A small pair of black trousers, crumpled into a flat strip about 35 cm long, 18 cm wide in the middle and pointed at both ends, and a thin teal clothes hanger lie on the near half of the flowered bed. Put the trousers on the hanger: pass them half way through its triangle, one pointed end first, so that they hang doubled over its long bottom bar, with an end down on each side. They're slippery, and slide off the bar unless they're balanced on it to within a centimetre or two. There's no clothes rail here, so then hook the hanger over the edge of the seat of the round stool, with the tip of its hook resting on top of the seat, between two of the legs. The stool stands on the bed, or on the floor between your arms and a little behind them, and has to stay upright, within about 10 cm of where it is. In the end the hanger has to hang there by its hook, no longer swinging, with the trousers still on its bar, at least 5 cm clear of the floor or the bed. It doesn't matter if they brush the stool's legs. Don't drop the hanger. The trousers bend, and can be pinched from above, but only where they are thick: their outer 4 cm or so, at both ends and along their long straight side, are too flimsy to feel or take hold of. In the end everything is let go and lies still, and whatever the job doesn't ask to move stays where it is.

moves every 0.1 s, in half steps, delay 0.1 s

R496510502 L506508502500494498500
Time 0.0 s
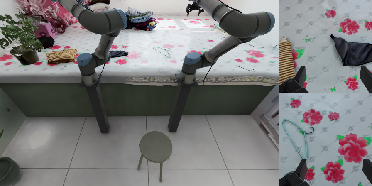C542 R615583596500588548600498502087 L376582590500587549600500501087

R492522505496500500500 L510516505498486496500
R483542511492498499495 L519528509496474494495
R477552512490498499495 L523534514495466492495
R469572516488496499490 L533548518495456488491
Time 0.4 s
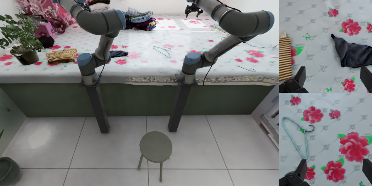C542 R612589597500590544600498503082 L379586592496588547599497515082

R465582520486498499495 L535556520495448486495
R462592521484496499490 L541562521493444485491
R460590521484498499495 L541562523493442485495
R463590519484496499489 L541562523493444485491
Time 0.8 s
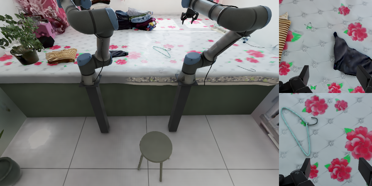C542 R606604601500593536600498505072 L386597595489591541587489547073

R462590521484498499494 L541564523493442485495
R463590519484496501490 L541562521493444485491
R460590521484496501495 L541562521493444483495
R463590519484496499490 L541562521493444483491
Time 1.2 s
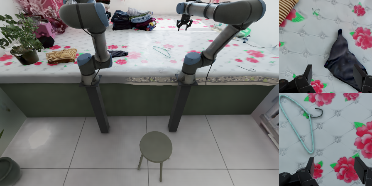C542 R599620605499596526600499508062 L394608599484593532564485576064

R462590521484496499494 L541562521493442485495
R463590519484498499489 L541560523493442485491
R463590519484496499495 L541558523493444485495
R463590519484496499490 L541558523493444485491
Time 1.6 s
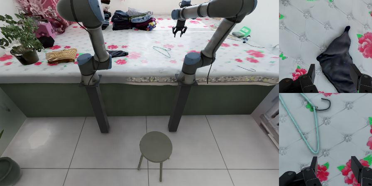C542 R592637608499599517600499510051 L401620603484596521530484594055

R462590521484496499495 L543560523493444485495
R463590519484498499490 L543560523495442486491
R461590519486498499494 L543560523495444486495
R465576520488498499491 L543558523493444485491
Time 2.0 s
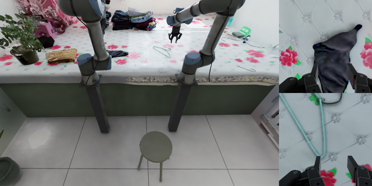C542 R585653612500600507599499512040 L409632607487598512493487599046

R471566518488496499500 L542558525493444483495
R479546513492498499495 L543560523493442483491
R483538509494498502500 L543560523495442486495
R490518505 L539552521495450488492
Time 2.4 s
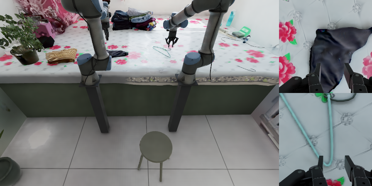C542 R581663614500600501599500513035 L416643611494600503457494590036

R496510502 L535544518495458488500
L525532514497470492495
L519524513498476494500
L509512509500488498500
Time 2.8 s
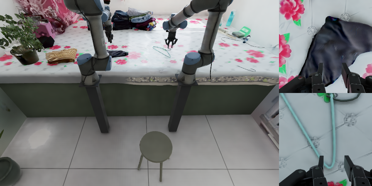C542 R580665614500600500599500514035 L421650613499600500438499579031

L504504504
hold
hold
R504528502 L500536506500502500500
R508556503 L497576512500506498500
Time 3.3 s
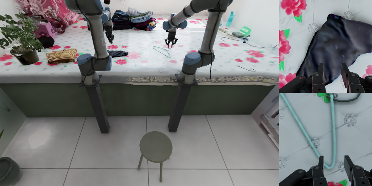C542 R580665615499600500599501514035 L422651614500600500437500577031

R510574501 L497604512498506498500
R508568501498500498500 L495602512498506498500
R504560498 L498588506
R504554498 L498580502
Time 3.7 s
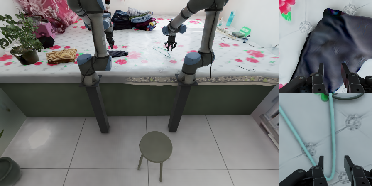C542 R581678616500600500599500513035 L421670616501600499440501580031

R502540496 L500554500
R502530498 L500536500
R500520496 L500518500
R500516498 L500516498
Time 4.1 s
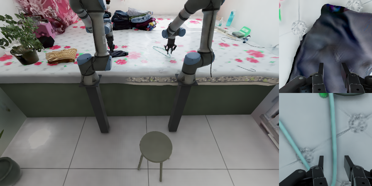C542 R581683616500600500599500513035 L421677616501600499440501580031

R500510496 L500510500
R502506498 L500504500
R502502496
hold
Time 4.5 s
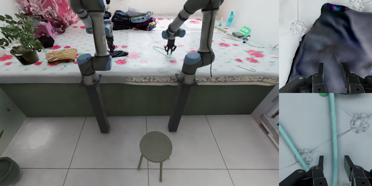C542 R581685615500600500599500513035 L421678616501600499440501580031

hold
hold
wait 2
R500500500500500500465 L500500500500500500469
R500500500500500500465 L500500500500500500469
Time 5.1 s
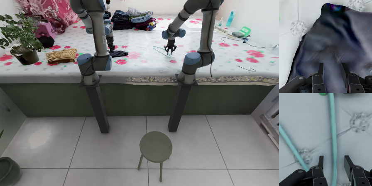C542 R582685615500600500599500513033 L421678616501600499440501580030

R500500500500500500467 L500500500500500500470
R500500500500500500483 L500500500500500502486
R500500500500500500493 L500500500502500502487
R500500500500500500493 L500500500502500500487
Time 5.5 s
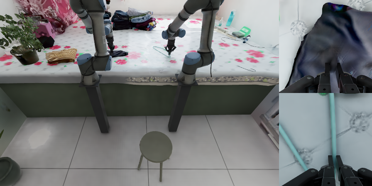C542 R582685615500600500599500513007 L421678616500600499440501580012

R500500500500500500493 L500500500500500500487
hold
hold
hold
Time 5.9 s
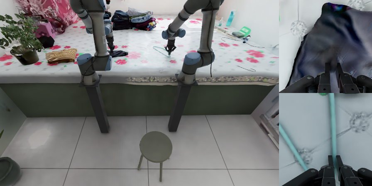C542 R582685615500600500599500513007 L421678616500600499440501580012

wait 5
R496478502502500498493 L500486500
R494454502502498498493 L500472500
R483422507509490493493 L500444500
R475406510513484489493 L500430502
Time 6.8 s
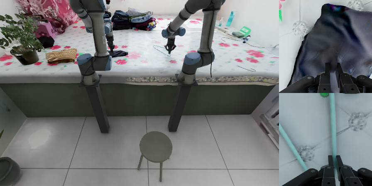C542 R581678615502600501599498515007 L421674616500600499440501580012

R463408514519476483493 L500418502
R457418517521472481493 L500418504
R451432517523468480493 L500416502
R451432519526470478493 L500418502
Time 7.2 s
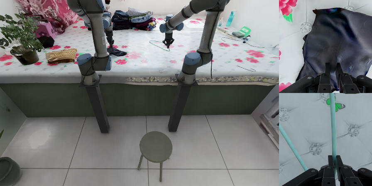C542 R573662618512598515594483530007 L421660616500600499440501580012

R451436517527470480493 L500418502
R451436517527470480493 L500418504
R451438515527470482493 L502418502502502500490
R451440515527470482493 L504418502
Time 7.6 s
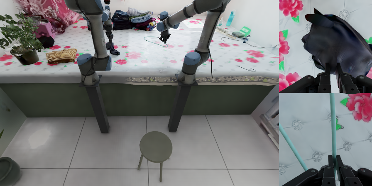C542 R564651621520591535583465543007 L421646616500600499440501580012

R451442515529470484493 L506418502502506500490
R449442517531470484493 L508416505
R449442515531472486493 L510418503500506500490
R447442514531472488493 L510418503500506500490
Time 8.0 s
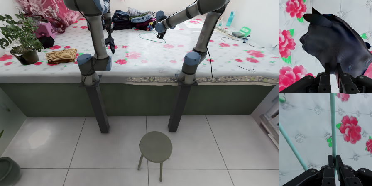C542 R555640623521580556570448549007 L423631616500600499442501581012

R447444514533472490493 L512420503502508500490
R447446514535472490493 L514418503502510500490
R447448512535472492493 L516420503502510500490
R447448512535472492493 L516420503500510500490
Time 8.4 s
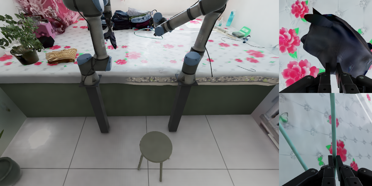C542 R545630626513565575558434548007 L425617616500600499447501585011

R445450512534472494493 L518420503500510500490
R445452512534474496493 L520420503500512500490
R443454512536474498493 L522422503502514500490
R443456512536474498493 L522422503502514500490
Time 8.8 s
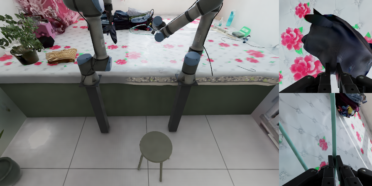C542 R535620628500547588548423541007 L429603617500600499453500588011

R443458512536474500493 L522422503500514500490
R443458510536476502493 L522422503500512500490
R443460510536476504493 L522424503500512500490
R441458510538476505493 L522424503502514500490
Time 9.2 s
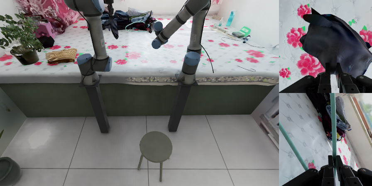C542 R525612630485525596544415529007 L433589617500600500460500592011

R441460510538476507493 L522424503500514500490
R441462510538476509493 L522424501500514500490
R441466510535476510493 L522422503500512500490
R441466510535478510493 L522424503500514500490
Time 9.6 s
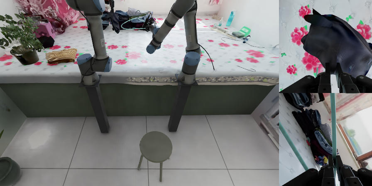C542 R514605632469500595545412515007 L437575618500600500468500595011

R441470508535478512493 L522424503500514500490
R439470508537478515493 L522424501500514500490
R439472508537478517493 L522422501502512500490
R439472508537480517493 L522422503502512500490
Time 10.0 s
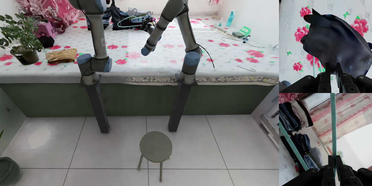C542 R503599633457475587552414501007 L441561618500600500476500597011

R441476506535480518493 L520430503500512500490
R441478506535480520493 L518438503500512500490
R439482506533482522493 L516450501500510500490
R439482506533482522493 L514456501500508498490
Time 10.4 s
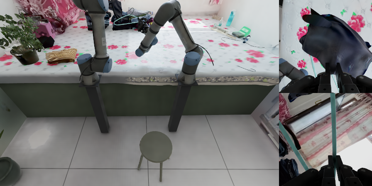C542 R492595634452452573563423490007 L444549619500600500483500599011

R440486504533482522493 L510468501
R442486504534482524493 L508476501500504500490
R440490504532484526493 L504488500
R440492504532484526493 L500494500
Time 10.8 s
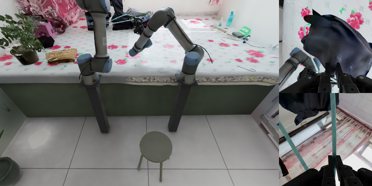C542 R481592635454430555575437483007 L446545619500600500485500599011

R448496502526486524493
R456496503525488520493
R468498502517490515493
R476500502513492511493
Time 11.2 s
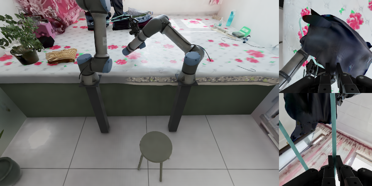C542 R472590635460417539585450481007 L446545619500600500486500599011

R488502501506496506493
R496502502
hold
hold
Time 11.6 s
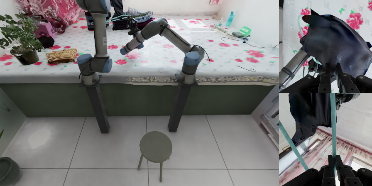C542 R470590635462415537586453481007 L445545619500600500486500599011

hold
hold
hold
hold
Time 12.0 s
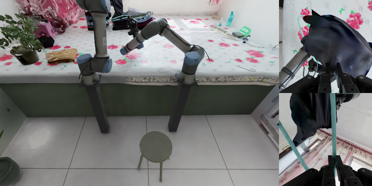C542 R470591635462415537586453481007 L445545619500600500486500599011

hold
hold
hold
hold
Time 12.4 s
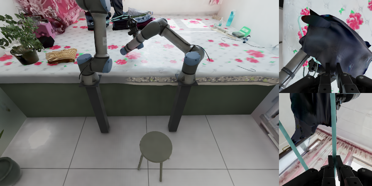C542 R470591635462415537586453481007 L445545619500600500486500599011

hold
hold
hold
hold
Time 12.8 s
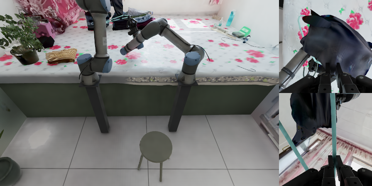C542 R470591635462415537586453481007 L445545619500600500486500599011

hold
hold
hold
hold
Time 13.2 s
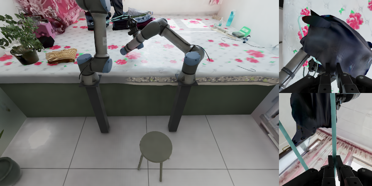C542 R470591635462415537586453481007 L445545619500600500486500599011

hold
hold
hold
hold
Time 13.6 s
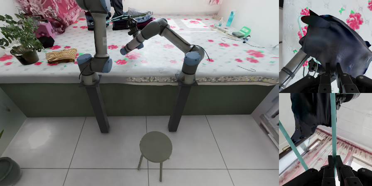C542 R470591635462415537586453481007 L445545619500600500486500599011

hold
hold
hold
hold
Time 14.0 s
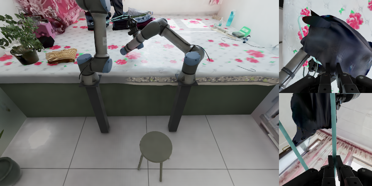C542 R470591635462415537586453481007 L445545619500600500486500599011

hold
hold
hold
hold
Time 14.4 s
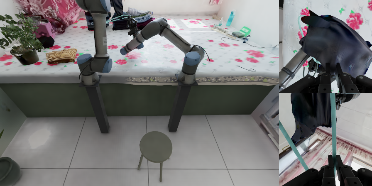C542 R470591635462415537586453481007 L445545619500600500486500599011

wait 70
R500500498502502498493 L507518509500486498490
R500500498502504496493 L513534515500472498490
R502500498 L513556513500476498490
L508564505500490500490
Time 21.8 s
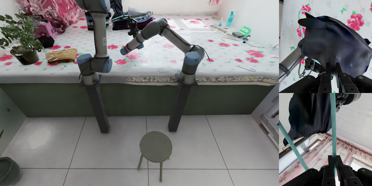C542 R470591635461415537585452479007 L447550621501600500474500596010

R502494498 L502574500500502498490
R500494498 L502574500500504496490
R500496498 L500574500499506492490
L500574500497508490490
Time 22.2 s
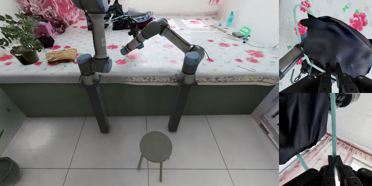C542 R470591635461415537585452479007 L447564621503600500475501597010

L500572502495512484490
L500570504496516478490
R500498500498500498493 L498560506494520474490
R500496502496500496493 L498552504494522472490
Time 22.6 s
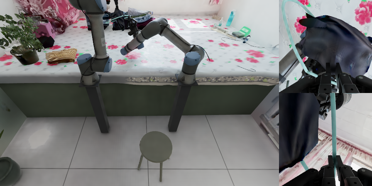C542 R470591635461415537585452479007 L447576621515599495485507599010

R498494504491500489493 L496538506492526471490
R496494504487500487493 L496532506492526471490
R494492506479500479493 L493524508490528473490
R491490507474500474493 L493520508492528473490
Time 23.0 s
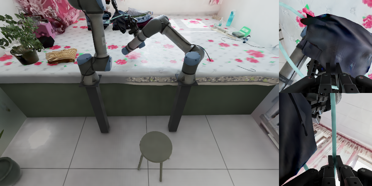C542 R470589636454422543581443483007 L446582622531594486503513599010

R489488509468500468493 L491516509492528475490
R489488509468500468493 L493512508494524478490
R489490511468500468493 L495510508493520483490
R489490511470500468493 L496508506495516488490
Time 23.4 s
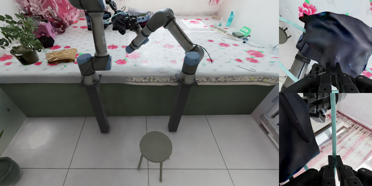C542 R468587637440443557567426496007 L445585623541588476521516596010

R487492511470500468493 L495508508496508494490
R489492511470500468493 L496508506
R489494511472500470493 L498508504
R489494511474500472493 L500510502
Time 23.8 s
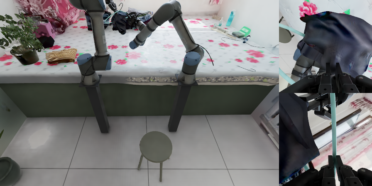C542 R466586640431468565550414512007 L444586624543586474525517595010

R491498507479500481493 L500510500
R496498506485502487493 L500508500
R498500502492500493493 L500506500
L500504500
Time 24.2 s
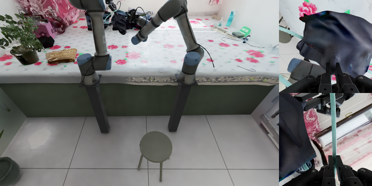C542 R464585641429483568541411520007 L444587624543586473525517595010

hold
hold
hold
hold
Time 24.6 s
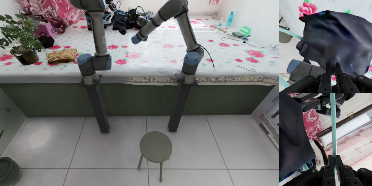C542 R464585641428483568541411521007 L444587624543586473525517595010

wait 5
L500500500500500500514
hold
hold
L500500500500500500493
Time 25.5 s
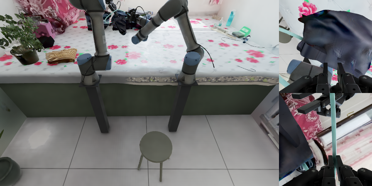C542 R464585641428483568541411521007 L444587624543586473525517595024

L500500500500500500487
L500500500500500500487
hold
hold
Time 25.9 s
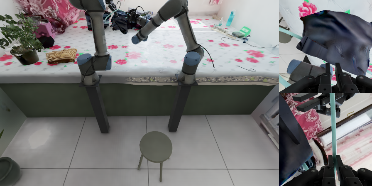C542 R464585641428483568541411521007 L444587624543586473525517595011

hold
hold
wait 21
L500500500500500500507
L500500500500500500507
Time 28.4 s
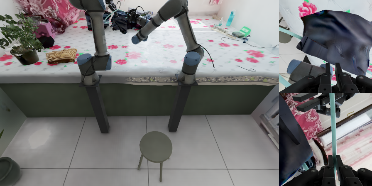C542 R464585641428483568541411521007 L444587624543586473525517595011

L500500500500500500507
hold
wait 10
L500500500500500500505
hold
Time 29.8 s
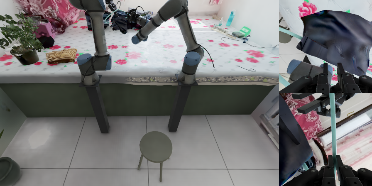C542 R464585641428483568541411521007 L444587624543586473525517595018

hold
hold
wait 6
L500500500500500500505
L500500500500500500505
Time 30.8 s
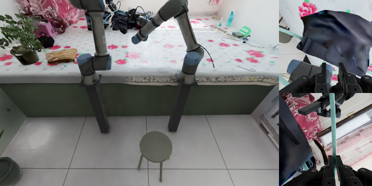C542 R464585641428483568541411521007 L444587624543586473525517595022

L500500500500500500505
hold
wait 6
L494490506
L487478509
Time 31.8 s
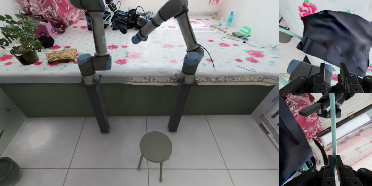C542 R464585641428483568541411521007 L444587624543586473525517595027

L483470515
L481470517
R500500502498502498493 L480470527
R498502504494502494493 L478468535
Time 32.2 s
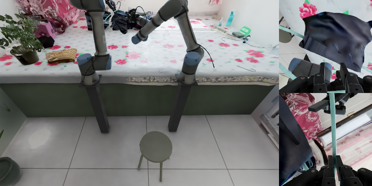C542 R464585641429483568541411521007 L441581627543586474525517595027

R496502504493500491493 L477468541
R496502502491500491493 L477468543
R498500502492500493493 L486480529
R500500504492500493493 L495494514
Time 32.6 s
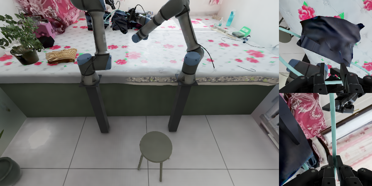C542 R464585641428490569537410525007 L437575634543586474525517595027

R496502504492500493493
R498502504491500491493
R498502504493500491493
R498500502493500491493
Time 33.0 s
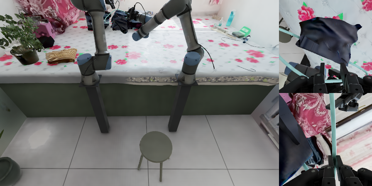C542 R463585642428497569532410530007 L437575634543586474525517595027

R498502502494500496493
hold
hold
hold
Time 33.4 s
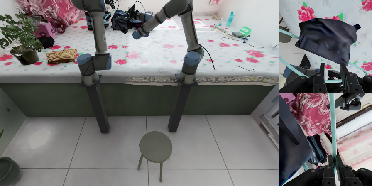C542 R463585642428500569530410532007 L437575634543586474525517595027

hold
R503506486500496500493
R508508472500492500493
R518514449500486500493
R522514435500484500493
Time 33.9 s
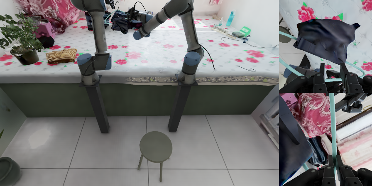C542 R464587638425500566529410533007 L437576634543586473525517595027

R528522414500478500493
R529524398500476500493
R531532374500472500493
R532536360500470500493
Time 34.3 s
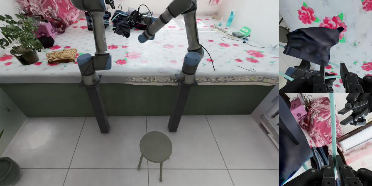C542 R469592620416501554524410537007 L437576634543586473525517595027

R528540350500470500493
R524540349500472500493
R516542347500476500493
R512544348500476500493
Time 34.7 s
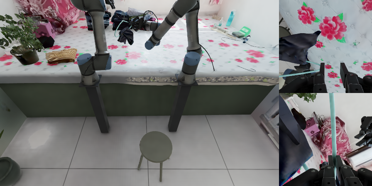C542 R474599592408501538516410541007 L437576634543586473525517595027

R506546348500478500493
R504546352500480502493
R498552352500484502493
R492556353500484500493
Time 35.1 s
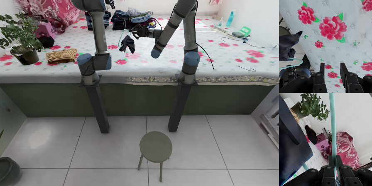C542 R475607564403499526512410543007 L437576634543586473525517595027

R486564355500486498493
R484566359500486498493
R481578362498488500493
R479582366498490500493
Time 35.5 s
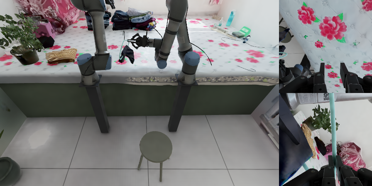C542 R472619538401500517508410544007 L437576634543586473525517595027

R479594372498492500493
R480598378500492498493
R482610388500492500493
R483614395500492500493
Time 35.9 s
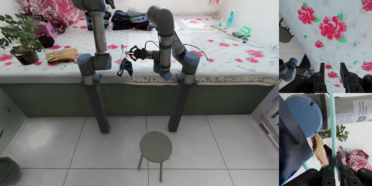C542 R468637515401500512505411545007 L437576634543586473525517595027

R484626409
R488632417500496500493
R489642429500496500493
R490644435
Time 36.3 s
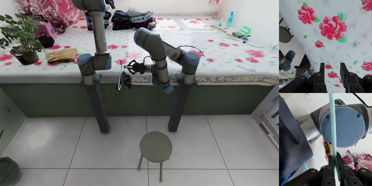C542 R465661499400500508504411545007 L437576634543586473525517595027

R492646443500496498493
R494648447500496500493
R495650454500494500493
R497652458
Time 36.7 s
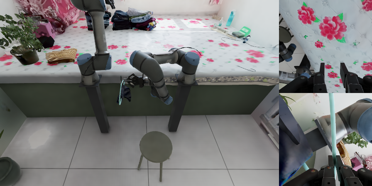C542 R464687489400500506503411545007 L437576634543586473525517595027

R499654462500494498493
R500654464500494500493
R502656468500492500493
R502656468500492500493
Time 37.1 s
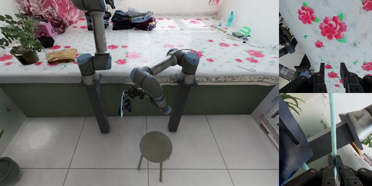C542 R464715482400500502501411546007 L437576634543586473525517595027

R504656472500490498493
R504654472500490498493
R506656472502488500493
R506656470500488500493
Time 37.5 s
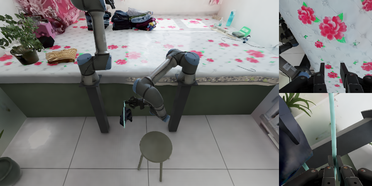C542 R464744477400500495498411546007 L437576634543586473525517595027

R508656468500484500493
R510654467500484498493
R514640469502482500493
R516624473502482500493
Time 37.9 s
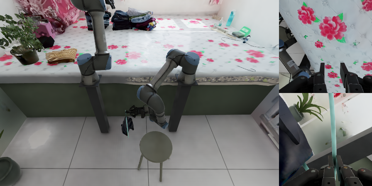C542 R465771470401500485493411545007 L437576634543586473525517595027

R518596475500482500493
R518580477500484498493
R513558483500488500493
R511546487500492500493
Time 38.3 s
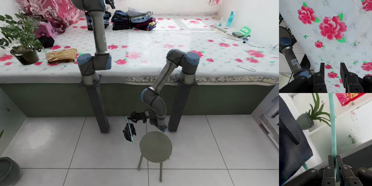C542 R468787465403500475488411544007 L437576634543586473525517595027

R506524494
R504510498
hold
hold
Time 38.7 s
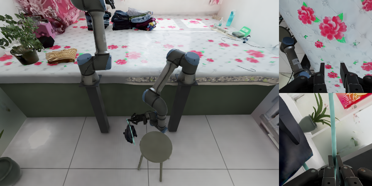C542 R469790465404500473488411544007 L437576634543586473525517595027

R508508501500496500493
R514516499500494500493
R526530498500488500493
R534540496500486498493
R545552489500478498493
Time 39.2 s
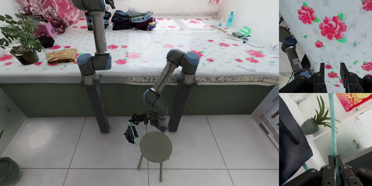C542 R473794464406500467485411543007 L437576634543586473525517595027

R549556483500476498493
R544552467500474500493
R537542452500476500493
R524530440500476500493
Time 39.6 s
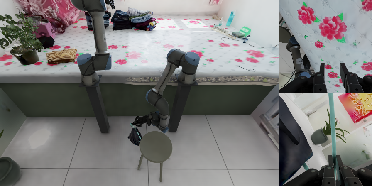C542 R480803458412500453478411540007 L437576634543586473525517595027

R516520435500478498493
R512512437500482498493
R514510441500484500493
R518508449500488500493
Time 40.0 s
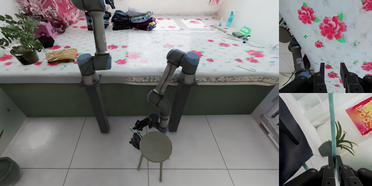C542 R483806446418501442472411537007 L437576634543586473525517595027

R517504455500488500493
R519502461500490500493
R517500463500490500493
R516502465500492500493
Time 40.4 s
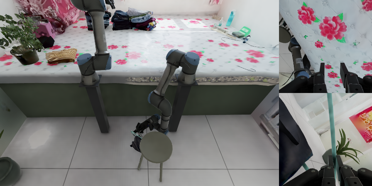C542 R486806439423501437470411535007 L437576634543586473525517595027

R518504469500492500493
R514504471500492500493
R516506475500492500493
R509512485
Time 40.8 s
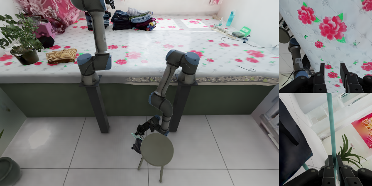C542 R489807433426501433468411534007 L437576634543586473525517595027

R505514492
R502512500
R502506502
R502502502
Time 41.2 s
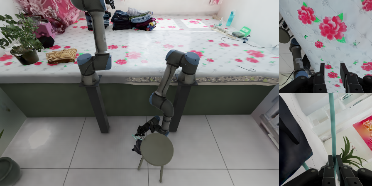C542 R489808432426501432468411534007 L437576634543586473525517595027

hold
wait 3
R500496500
R502492498
R503492488
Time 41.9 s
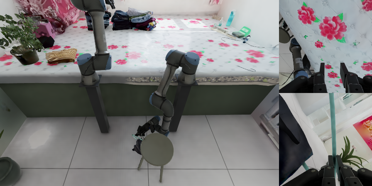C542 R490808432426501432468411533007 L437576634543586473525517595027

R505496480
R508498476
R507500478
R505506486
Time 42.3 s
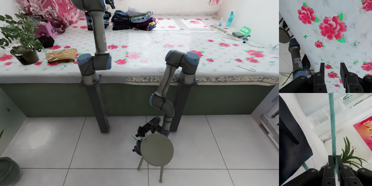C542 R491808429426501432468411533007 L437576634543586473525517595027

R503510492
R502508498
R502504500
hold
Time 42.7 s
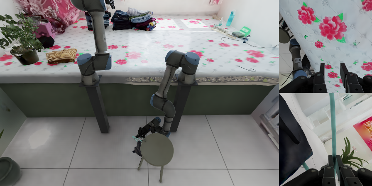C542 R491809428426501432468411534007 L437576634543586473525517595027

hold
hold
R500500500500500500514
R500502500500500500511
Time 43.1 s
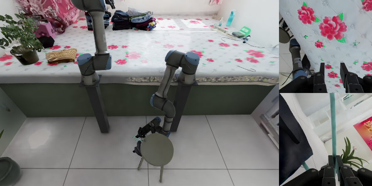C542 R491809428426501432468411534007 L437576634543586473525517595027

R500502500500500500511
hold
hold
hold
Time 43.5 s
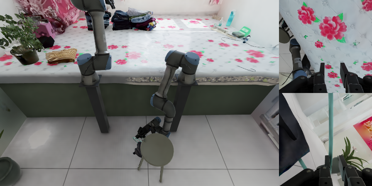C542 R491809428426501432468411534017 L437576634543586473525517595027

hold
hold
hold
hold
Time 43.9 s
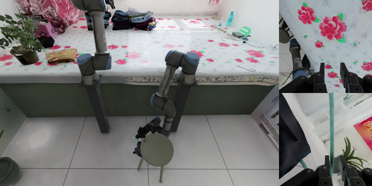C542 R491809428426501432468411534017 L437576634543586473525517595027

R500500500500500500510
R500500500500500500510
R500498500500500500510
hold
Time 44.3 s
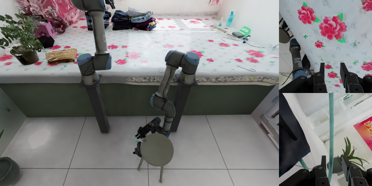C542 R491809428426501432468411534028 L437576634543586473525517595027

hold
hold
hold
hold
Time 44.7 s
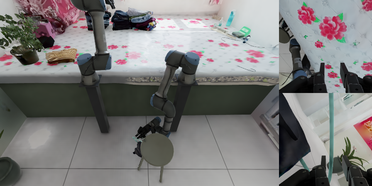C542 R491809428426501432468411533028 L437576634543586473525517595027

hold
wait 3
R511502511500506500500
R521500521500510500500
R511494539502518500500
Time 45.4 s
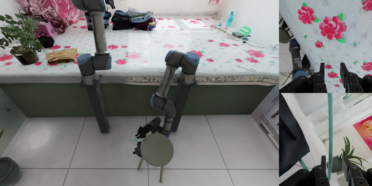C542 R493809429424500435469411535028 L437576634543586473525517595027

R494488552502522500500
R476480557500526500500
R474478556500526500500
R481486537500516500500
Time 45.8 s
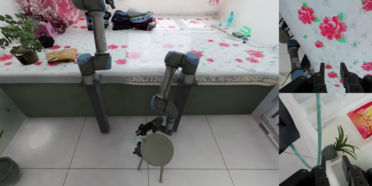C542 R490806440415501447475411539028 L437576634543586473525517595027

R493494514500506500500
hold
hold
hold
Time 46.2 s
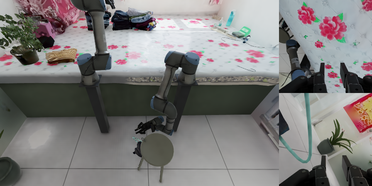C542 R489805441414501449476411539028 L437576634543586473525517595027

hold
hold
hold
hold
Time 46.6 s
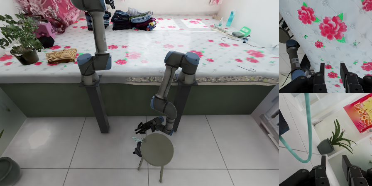C542 R489805441414501449476411539028 L437576634543586473525517595027

hold
hold
hold
hold
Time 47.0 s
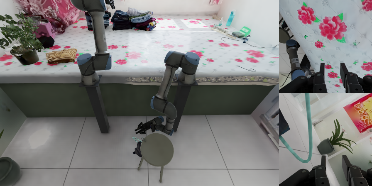C542 R489805441414501449476411539028 L437576634543586473525517595027

hold
hold
hold
hold
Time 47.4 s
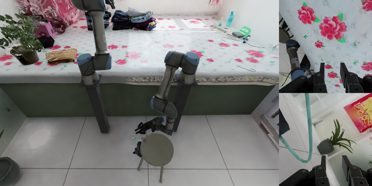C542 R489805441414501449476411539028 L437576634543586473525517595027

hold
hold
hold
hold
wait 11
done
